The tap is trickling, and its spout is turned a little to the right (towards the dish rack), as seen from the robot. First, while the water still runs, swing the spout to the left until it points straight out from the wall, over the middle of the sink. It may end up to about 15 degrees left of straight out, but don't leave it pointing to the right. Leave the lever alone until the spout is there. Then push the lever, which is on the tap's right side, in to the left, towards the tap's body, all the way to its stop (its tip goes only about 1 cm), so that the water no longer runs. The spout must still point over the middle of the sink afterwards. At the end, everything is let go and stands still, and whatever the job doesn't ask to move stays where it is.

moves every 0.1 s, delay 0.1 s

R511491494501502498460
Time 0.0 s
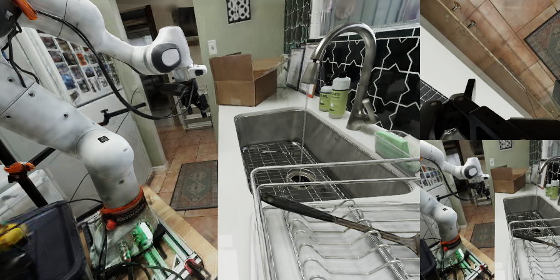C527 R474565441508599514430496571088e395470343

R522483488501504497460
R539469479503506494460
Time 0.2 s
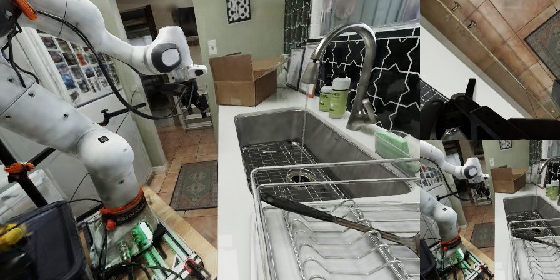C527 R475564441508599514431496572081e395470343

R552458471503508492460
R558451466503508490460
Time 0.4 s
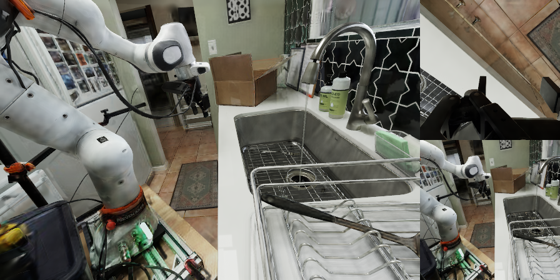C527 R482560438512598516434496575055e394470343

R559449464503508490460
R558450464502508491460
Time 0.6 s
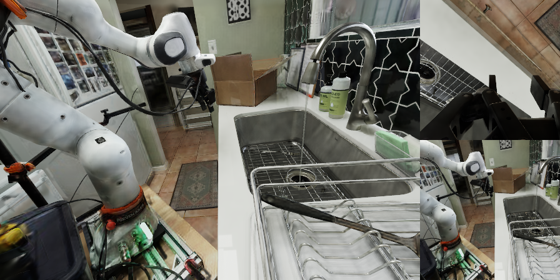C527 R489555435517597517437497578040e393471342

R558451464502508491466
R559452465501508491476
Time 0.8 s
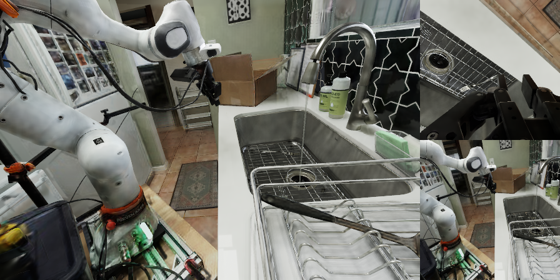C527 R500546429523595519442498582015e392471342

R560453465501507491486
R562455467501507491500
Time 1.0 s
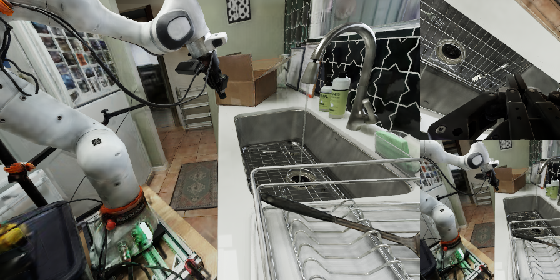C527 R508539424529594520447498585000e392471343

R564457468501507492500
R561463473501507492500
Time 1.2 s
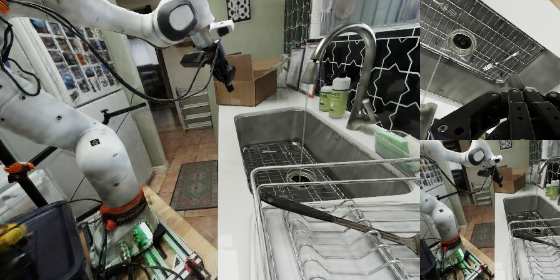C527 R514535420532593520449499586000e392471343

R557468478500506493500
R553472481500505493500
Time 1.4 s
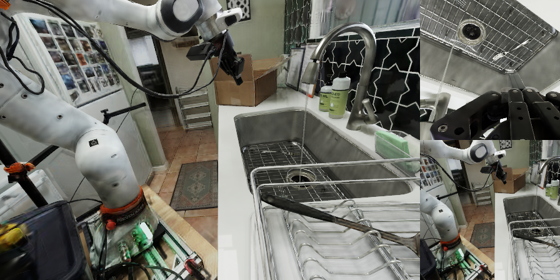C527 R524528415537591520454499589000e395470345

R540479487499503495500
R540479486499503495500
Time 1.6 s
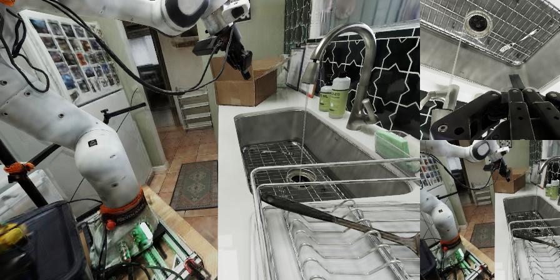C527 R529525413540590520457499590000e397469347

R542478485499503494500
R547475482499504493500
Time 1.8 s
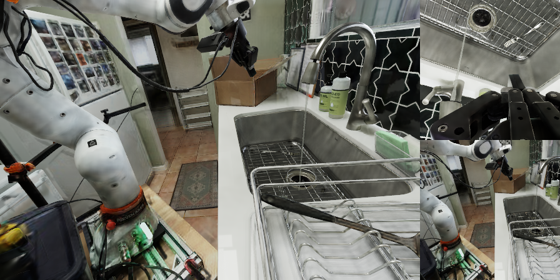C527 R534523412542589520459499591000e399468348

R539480485499503495500
R541480485499503495500
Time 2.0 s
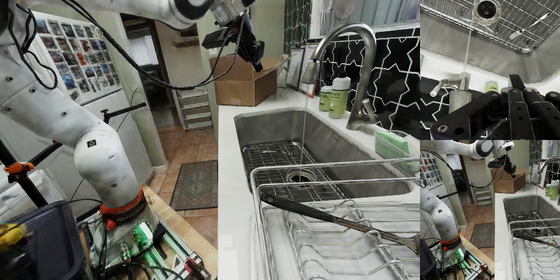C527 R538520410544588520461499592000e400468349

R544479485499504494500
R549477483499504493500
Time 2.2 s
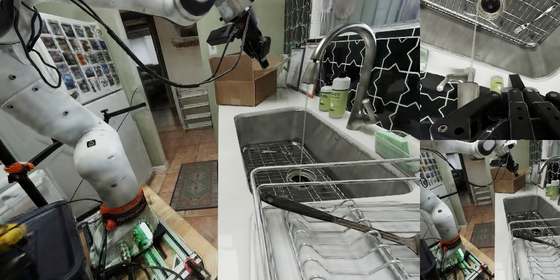C527 R544518408546586520463499593000e403467350

R541481486499503495500
R543482486499503495500
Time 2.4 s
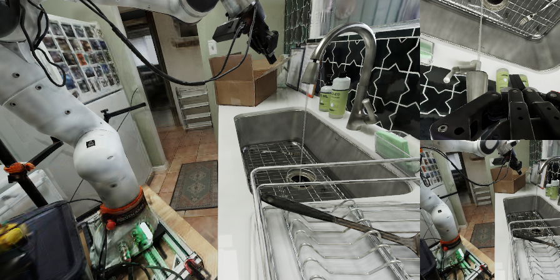C527 R549515406549585519466499594000e406467351

R546482486499504494500
R551480485500504493500
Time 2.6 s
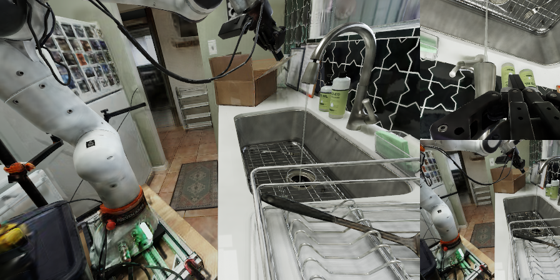C527 R553514405550584519467499594000e408467352

R542484488499503495500
R544485489500504495500
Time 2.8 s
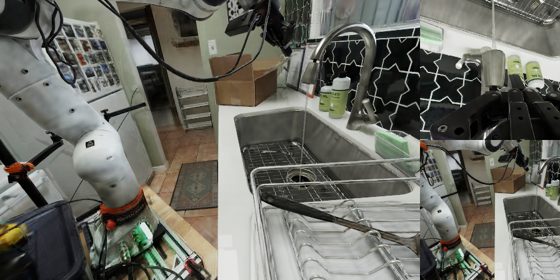C527 R560511402554582517470499595000e412466354

R545486491500504495500
R546486491500504495500
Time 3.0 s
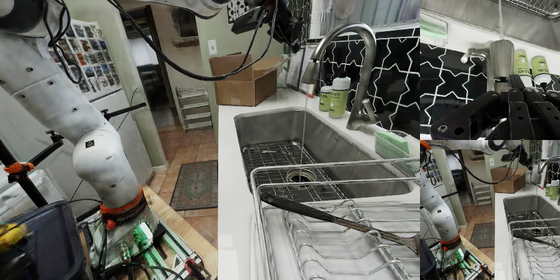C527 R564510401555582517471500596000e415466355

R543487492501504495500
R533490495501503497500
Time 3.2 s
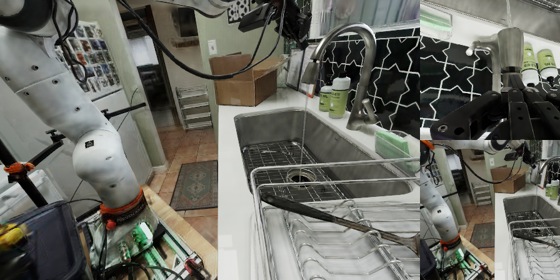C527 R570509400558580515474501597000e419466357

R528492498501503497500
R525492499502502497500
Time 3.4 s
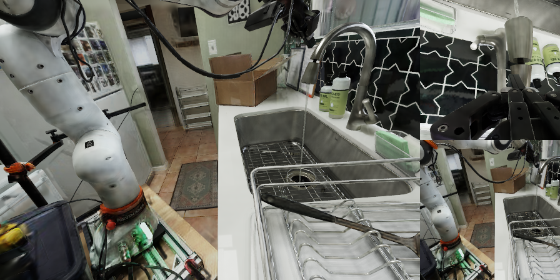C527 R573508399559580515475501597000e421467358

R524492499502502497500
R522493498502503498500
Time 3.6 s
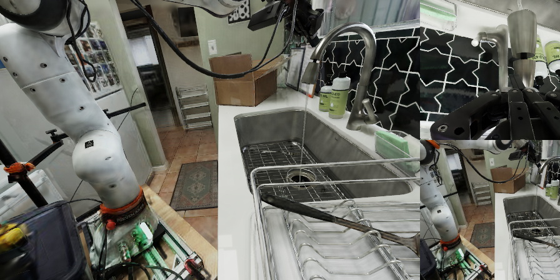C527 R576508399560579514476501597000e423467360

R521494498502502498500
R520494499502502498500
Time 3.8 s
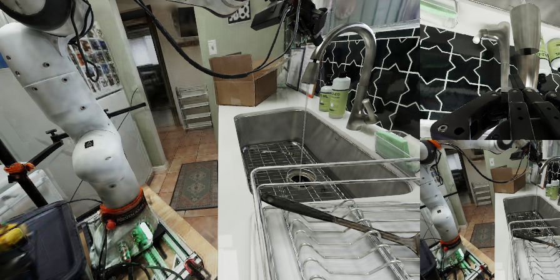C527 R578508399560578514476501597000e425467360

R519494499502502498500
R518494499502502498500
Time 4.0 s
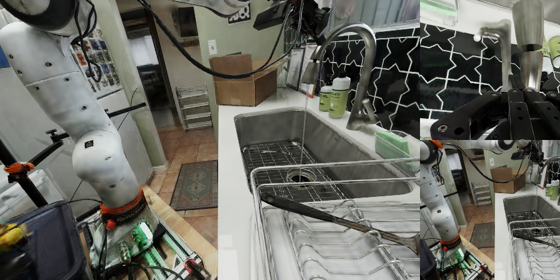C527 R580508399561578514477500597000e426467361

R516494499502502498500
R513494499
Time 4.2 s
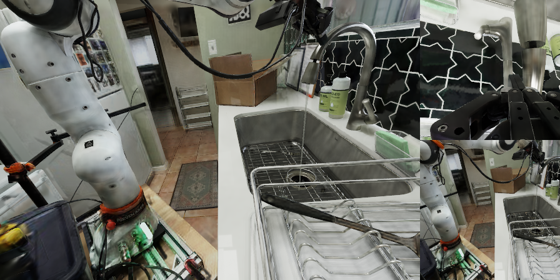C527 R581508399561578514477500597000e427467361

R510494499
R509494499
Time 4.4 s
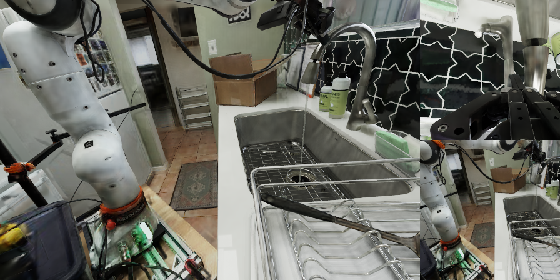C527 R582508399562578514478500597000e428468362

R508494499
R506495499
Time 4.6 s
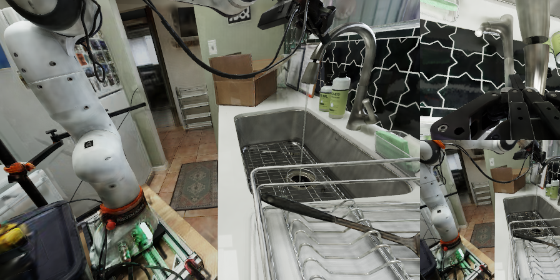C527 R583507399562577514478500598000e428468362

R504497500
R502499500
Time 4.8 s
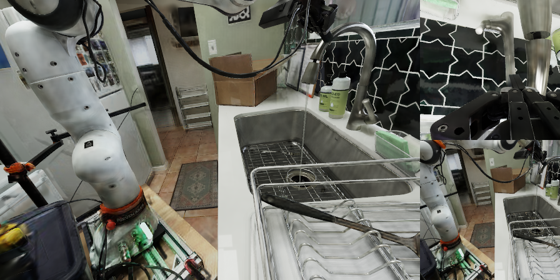C527 R584506398562577514479499598000e429468362

hold
hold
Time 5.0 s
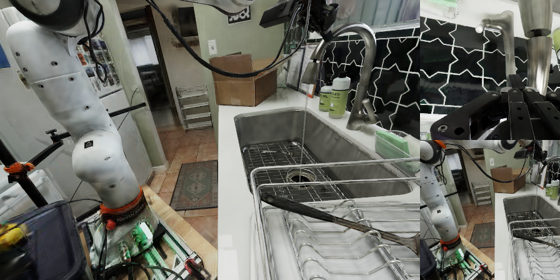C527 R584506398562577514479499598000e429468362

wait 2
R503507501
R507514502
R509520510
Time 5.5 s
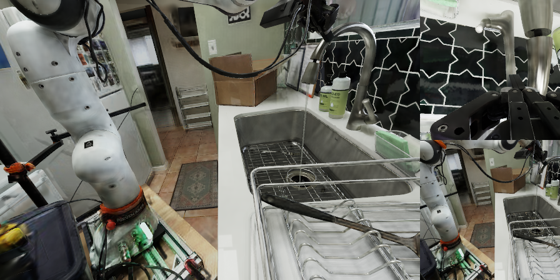C527 R585507399563577514479499598000e430468363

R508523518
R503517529
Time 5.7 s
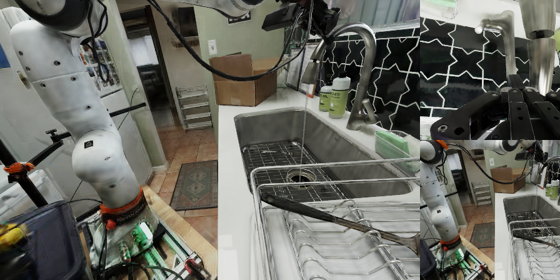C527 R586509399563577514479499598000e431468363

R498510537
R495503530
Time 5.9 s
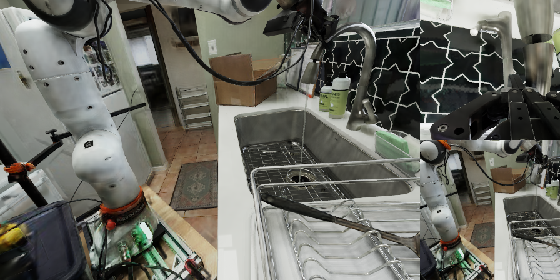C527 R587512403562577515479498598000e433469364

R495500529
R497499525
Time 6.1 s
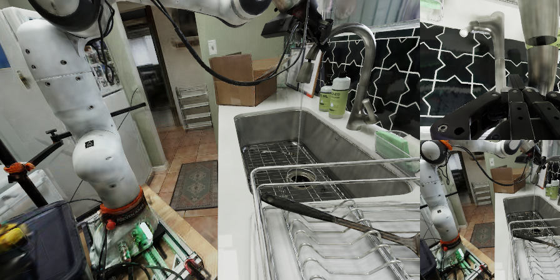C527 R587513409562577516479497598000e433469365

R498499524
R499499522
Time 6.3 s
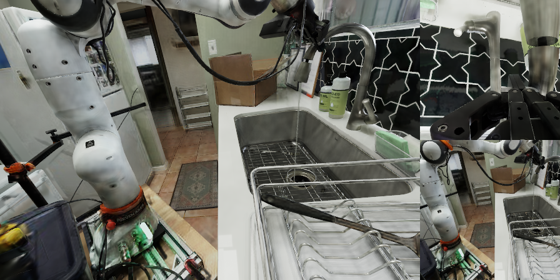C527 R586513411562577516479497598000e434469366

R500499520497500499500
R500499517497500499500
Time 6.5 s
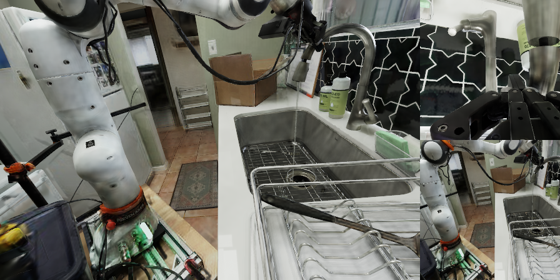C527 R586513414562577516479497598000e434469367

R500499515497500500500
R500499514
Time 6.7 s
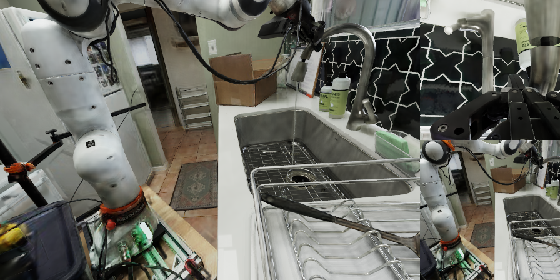C527 R587513416562576516479497598000e435470367

R500499513
R499499512
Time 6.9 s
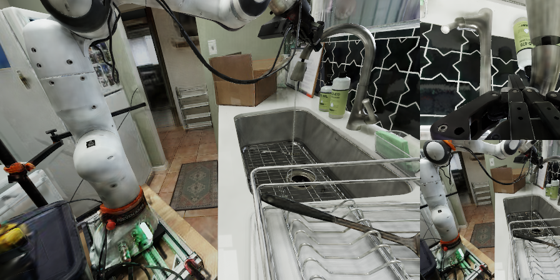C527 R587513418563576516479497598000e436470368

R498499510497500500500
R497499507497500500500
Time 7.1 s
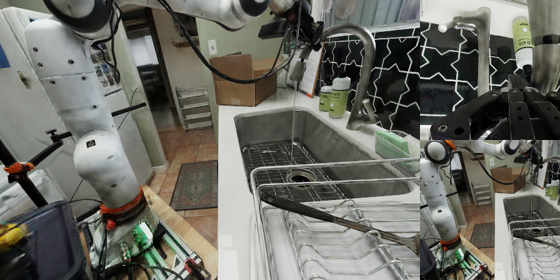C527 R587513419563576516479497598000e436470368

R496499505497500500500
R496499504497500500500
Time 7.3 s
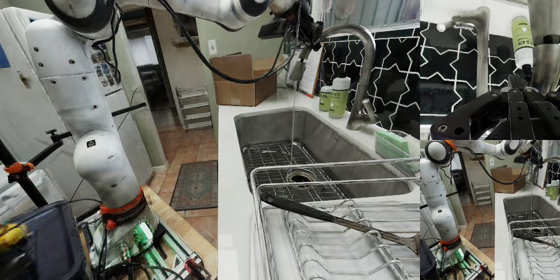C527 R588513419563576516479497598000e436470368

R496499504497500500500
R496499504497500500500
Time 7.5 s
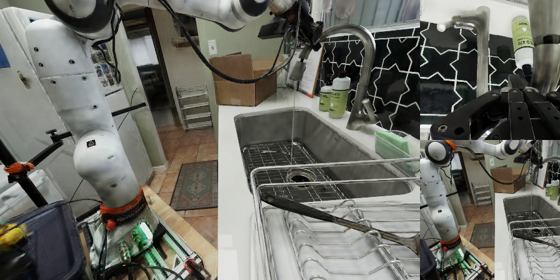C527 R588513419563576515479498598000e436470368

R496500503
R497500502
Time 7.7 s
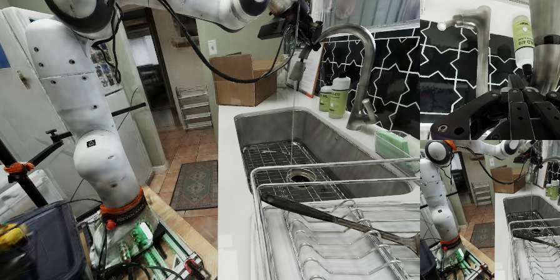C527 R587513420563576515479499598000e436470369

R497500501
hold
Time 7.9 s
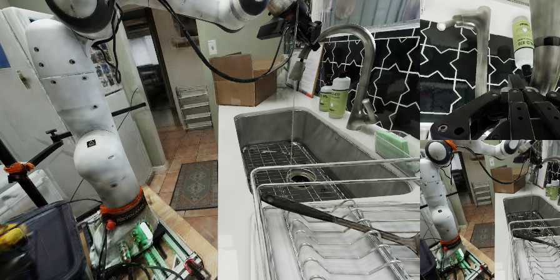C527 R587513420563576514479500598000e436470369

hold
hold
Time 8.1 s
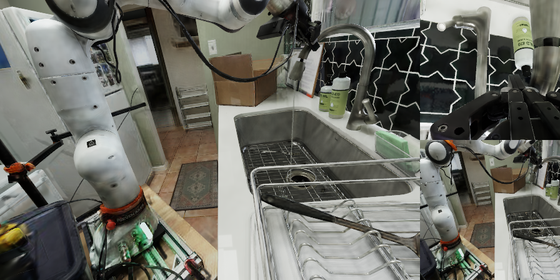C527 R587513420563576514479500598000e436470369

hold
R504508489
R508515478
R513523467
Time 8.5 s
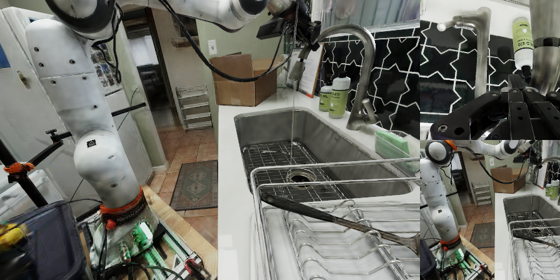C527 R587513420563577514479500598000e436470369

R518530459
R519530461
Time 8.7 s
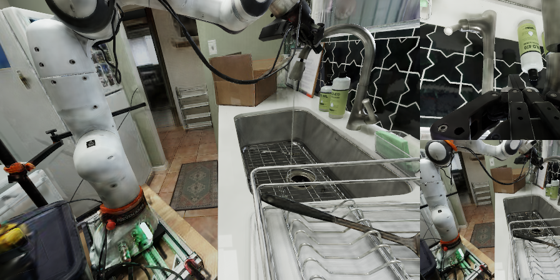C527 R589517414562577512481500598000e437470368

R520531462501497499500
R520531463501497499500
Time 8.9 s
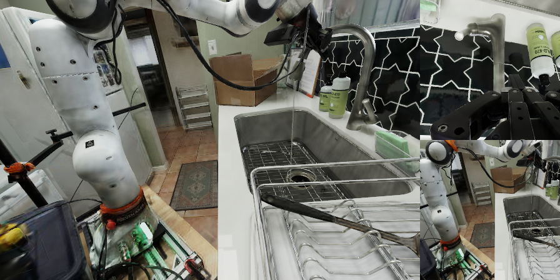C527 R592521408562578512481500598000e439471368

R519528465501497498500
R521529465501498498500
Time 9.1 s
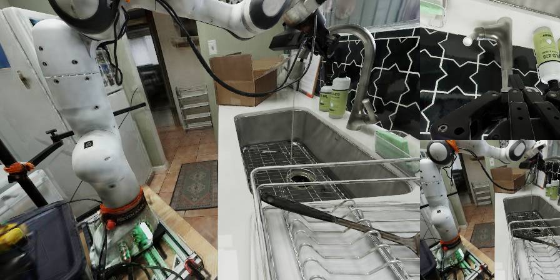C527 R593524405561578512481500598000e440471368

R522531465501498497500
R521530467501498497500
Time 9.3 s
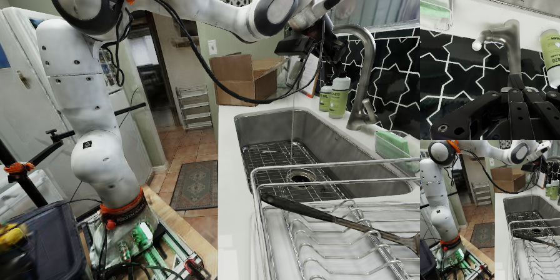C527 R597530399561578512481500598000e443472368

R523532466501498497500
R524533466501498497500
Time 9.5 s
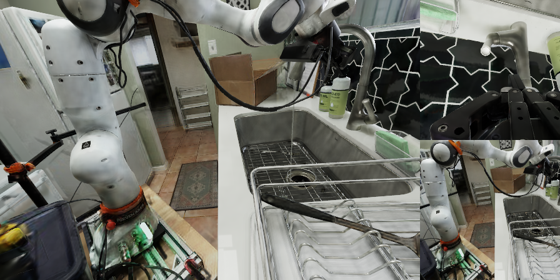C527 R599534395561578513480499598000e446473368

R524531468500498497500
R527532472500499497500
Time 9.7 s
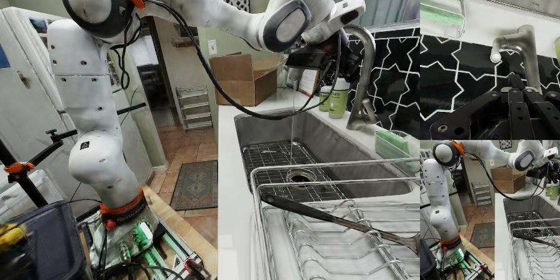C527 R601538392561578513480499598000e448474368

R528529477500499497500
R528526481500499496500
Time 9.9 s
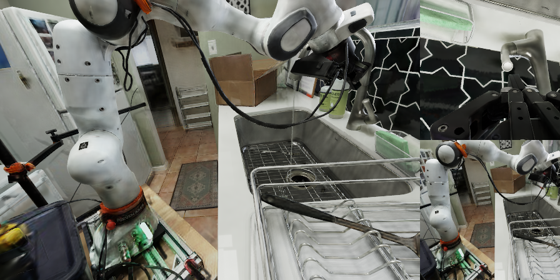C527 R604543388560579513480499598000e451476369

R527522483500498496500
R525518486500499496500
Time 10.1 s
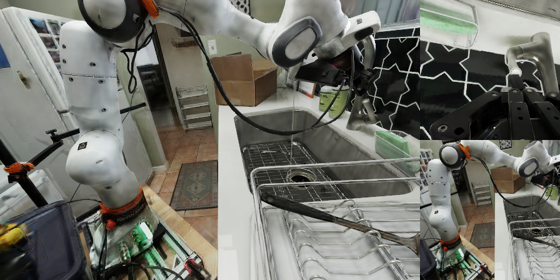C527 R607548386560579513480499598000e455478369

R522513489501499496500
R520510491501499496500
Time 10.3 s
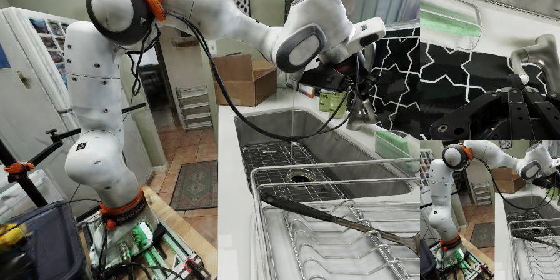C527 R609551386560579513480499598000e457479369

R518508492501499496500
R516507491500499497500
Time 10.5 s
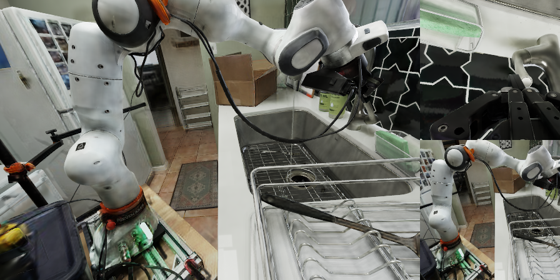C527 R611552386560579513479499598000e458481369

R515506491500499497500
R515506491500499497500
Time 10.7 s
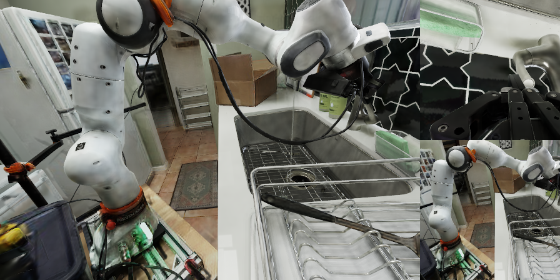C527 R612554386560579513479499598000e460482370

R514506491500499497500
R512505490500499496500
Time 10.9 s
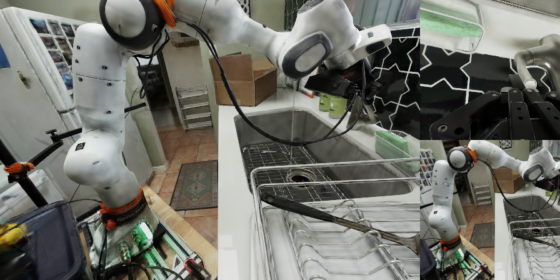C527 R613555386560579513479499598000e461482370

R511503490500499496500
R509501491501499496500
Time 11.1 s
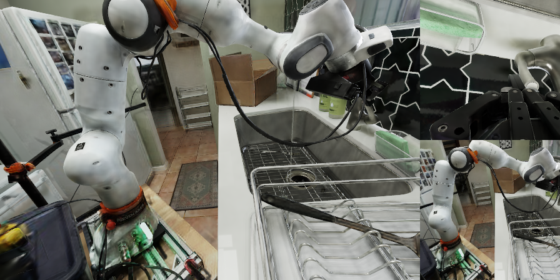C527 R614555386560579513479499598000e462483370

R508499491501500497500
R508499491500500497500
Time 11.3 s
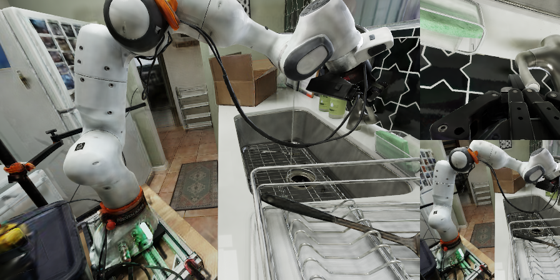C527 R614556386560579514479499598000e462483370

R507499491500500497500
R506500491
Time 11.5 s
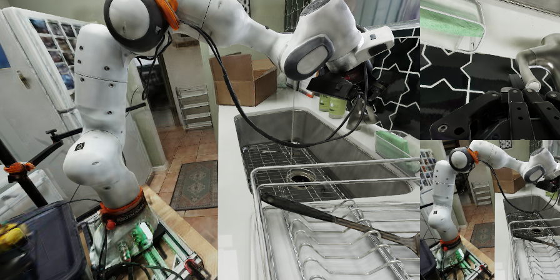C527 R615555385561578514479499598000e462483370

R504501494
R502500497
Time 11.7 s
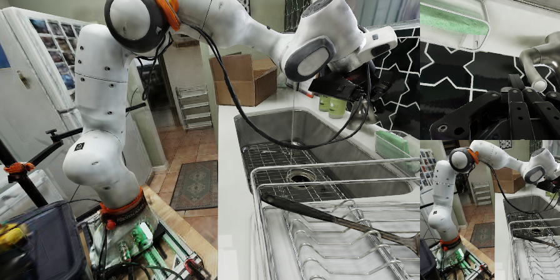C527 R615556383562577514479499598000e463484370

hold
R500499502
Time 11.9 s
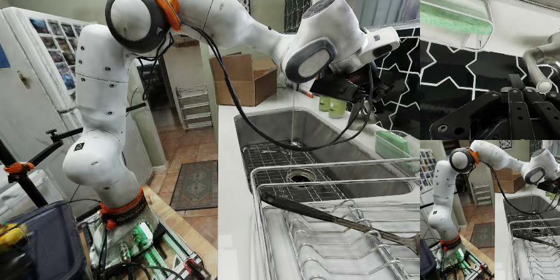C527 R616556383562577513479500598000e463484369

hold
hold
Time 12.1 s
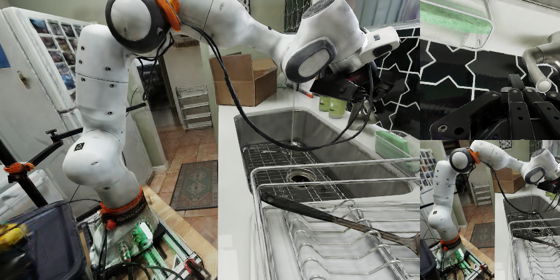C527 R616555383563577514479500598000e463484370

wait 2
R502503505
R505506510
R507508512
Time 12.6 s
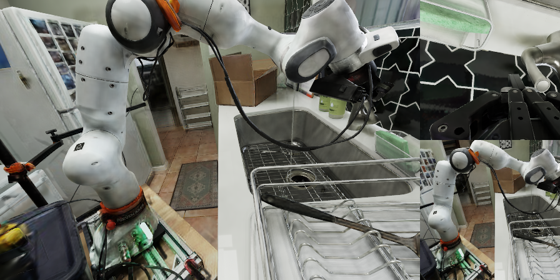C527 R616556384562577514479500598000e463484370

R507507511
R505504510
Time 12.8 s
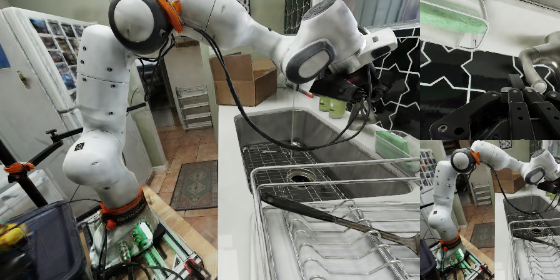C527 R617557385562577514478500598000e464485370

R502502510
R500500510
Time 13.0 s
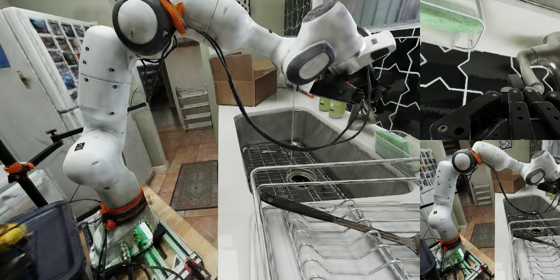C527 R617558387562577515477500597000e465485371

R499499510
R498500511
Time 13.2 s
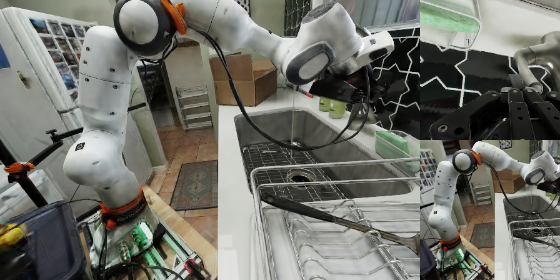C527 R617558388562577515477500597000e465486371

R498500509
R499500506
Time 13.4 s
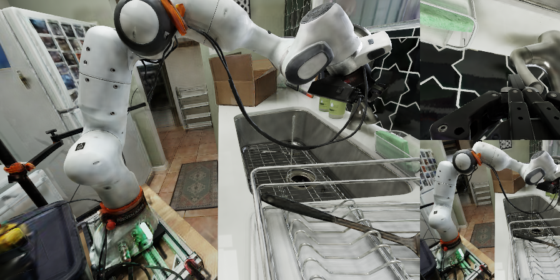C527 R617558390562577515477500597000e465486371

R499500504
R499500504
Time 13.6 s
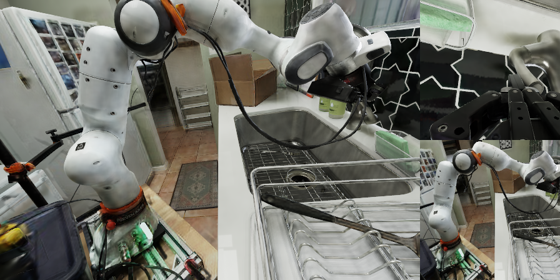C527 R617557390562577515477499597000e465486372

R499500504
R499500504
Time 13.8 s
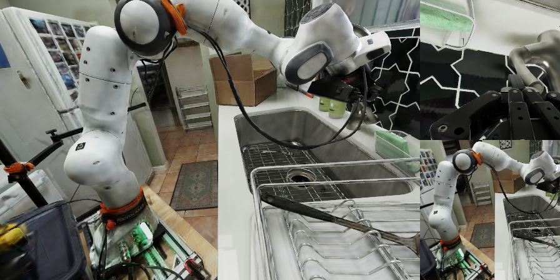C527 R617557390562577515477499597000e465486372

R499500504
R499501504
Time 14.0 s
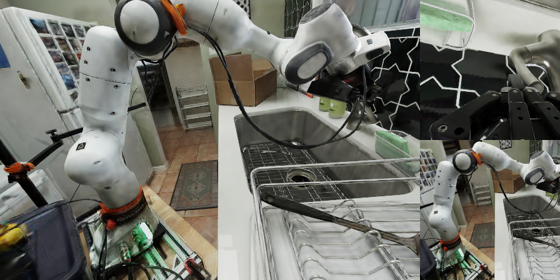C527 R617557390563577514478500598000e465486372

R499501504
R499501504
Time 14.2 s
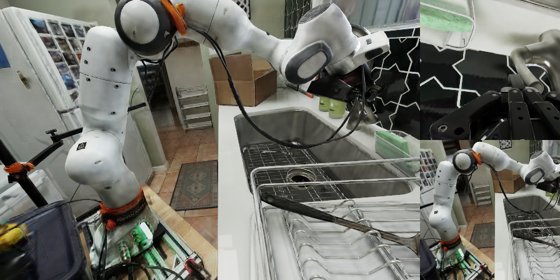C527 R617557390563577513479500598000e465486372

R499501504
R499501504
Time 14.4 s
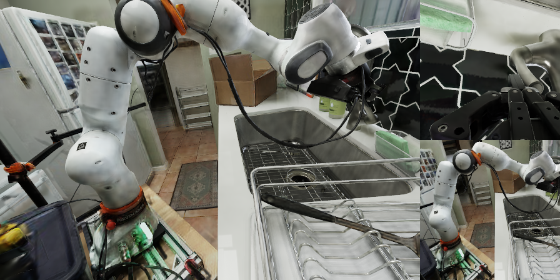C527 R617557390563577513480500598000e465486372

R498501504
R498501504
R492491493
R486482483
R472463475
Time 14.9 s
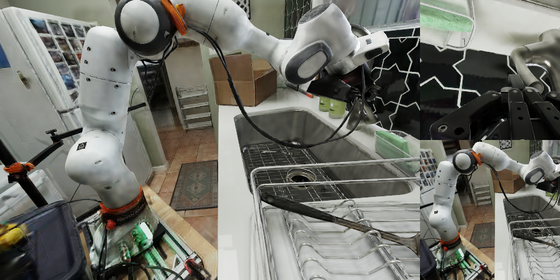C527 R617557390563577513480500598000e464485372

R458447467
R444438461500499502540
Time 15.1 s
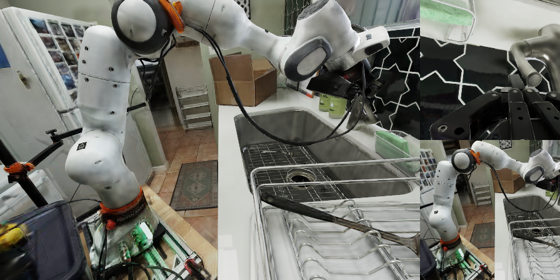C527 R616550389565575514480499598000e461483371

R449455465499499503540
R443456467499498503540
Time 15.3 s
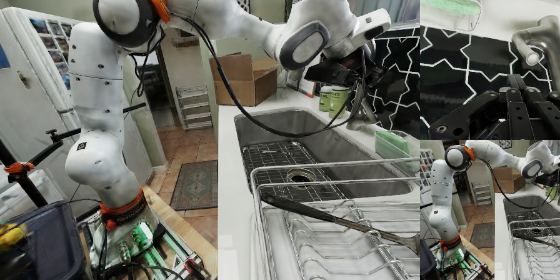C527 R611540385565575514480499598013e455478369

R440457470499498503540
R436452470499499503540
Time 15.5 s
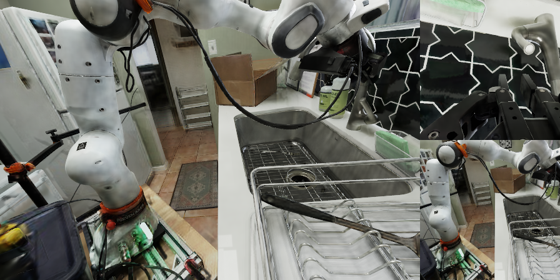C527 R605534383565575514479499598032e448474366

R436452472499499503540
R437454474499500503540
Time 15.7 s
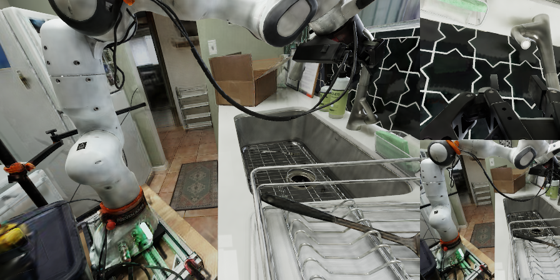C527 R599525381565575514479500598051e441471364

R451472479499500503537
R465489482500500503528
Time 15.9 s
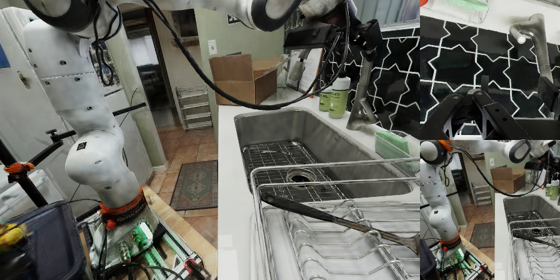C527 R594519379565575514478500598065e435469362

R478502485500500503518
R486508486499500503508
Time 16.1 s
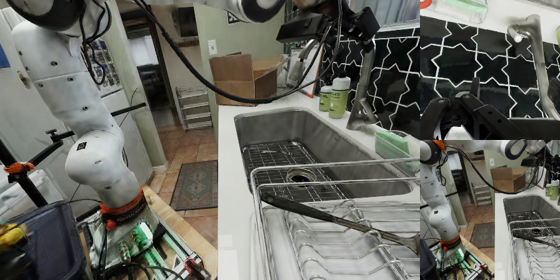C527 R590516379565575515478499598084e431468361

R489508487499500503500
R490505487
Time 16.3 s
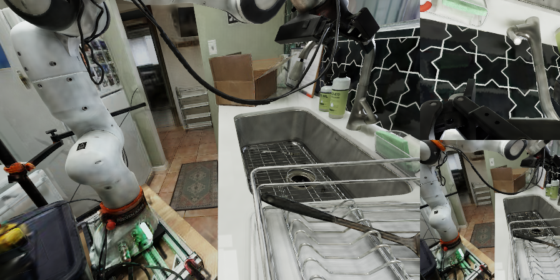C527 R589518378564575515478499598088e431468361

R491502488
R492500491
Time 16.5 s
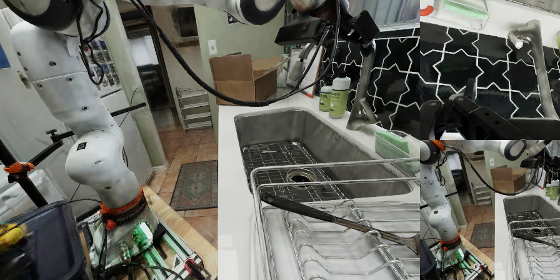C527 R588519377563576514479499598088e430468360

R494499494
R496499497
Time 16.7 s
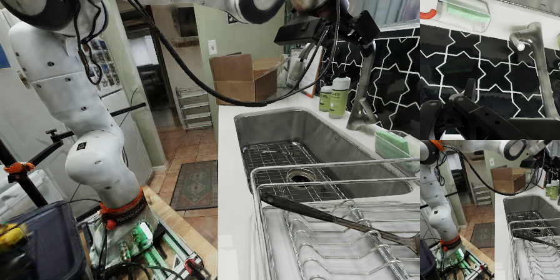C527 R587518376563577514479499598088e429468360

hold
hold
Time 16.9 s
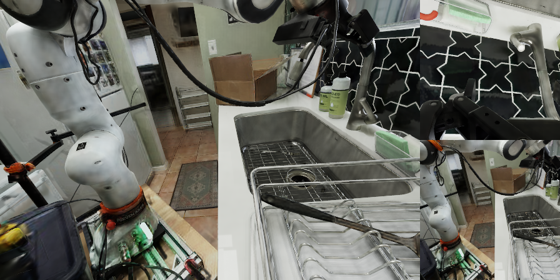C527 R586518375563577514479499598088e429468360

hold
R502501501
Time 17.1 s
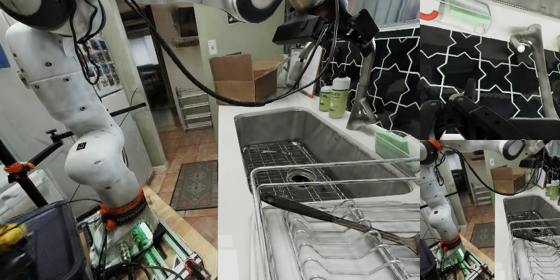C527 R586518375563577514479499598088e428468360

R502500501
R502500501
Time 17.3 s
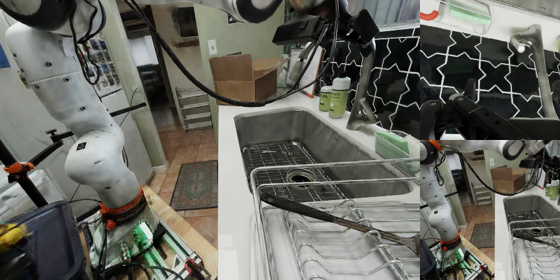C527 R586518375562577514478499598088e428468360

R502500501
R502500501
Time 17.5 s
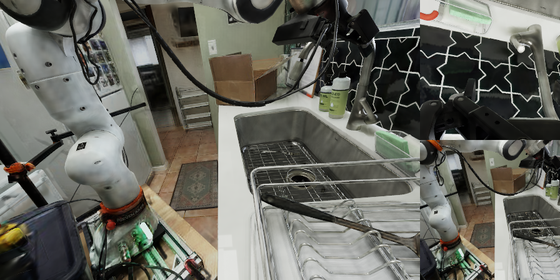C527 R586518375562577514478499598088e428468360

R502500501
R502500501
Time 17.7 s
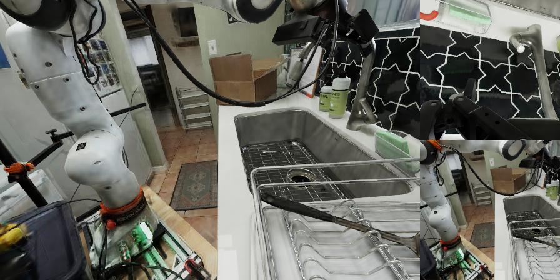C527 R586518375562577514478499598088e428468360

R502500500
R502500500
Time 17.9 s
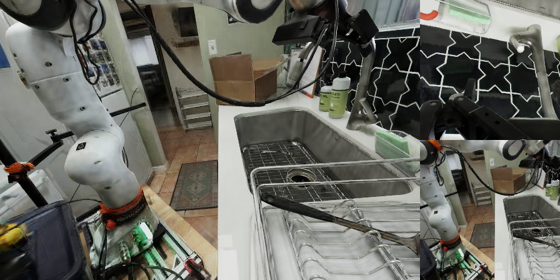C527 R586518375562577514478500598088e428468360

R502500500
R502500500
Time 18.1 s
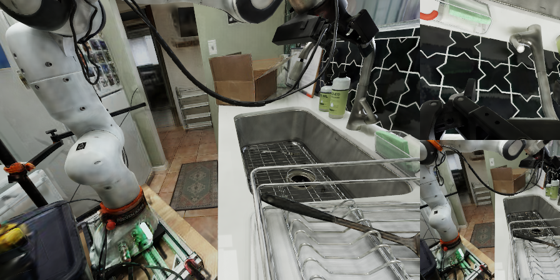C527 R586518375562577514478500598088e428468360

R502500500
R502500500
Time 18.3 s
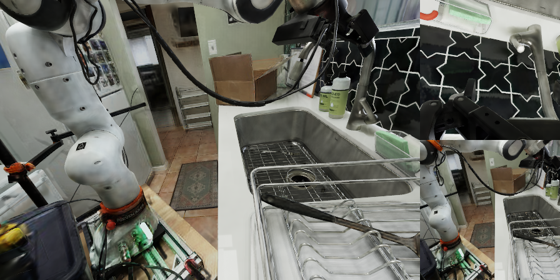C527 R586518375562577514478500598088e428468360

R502500500
R502499500
R502499501
R502499501
done
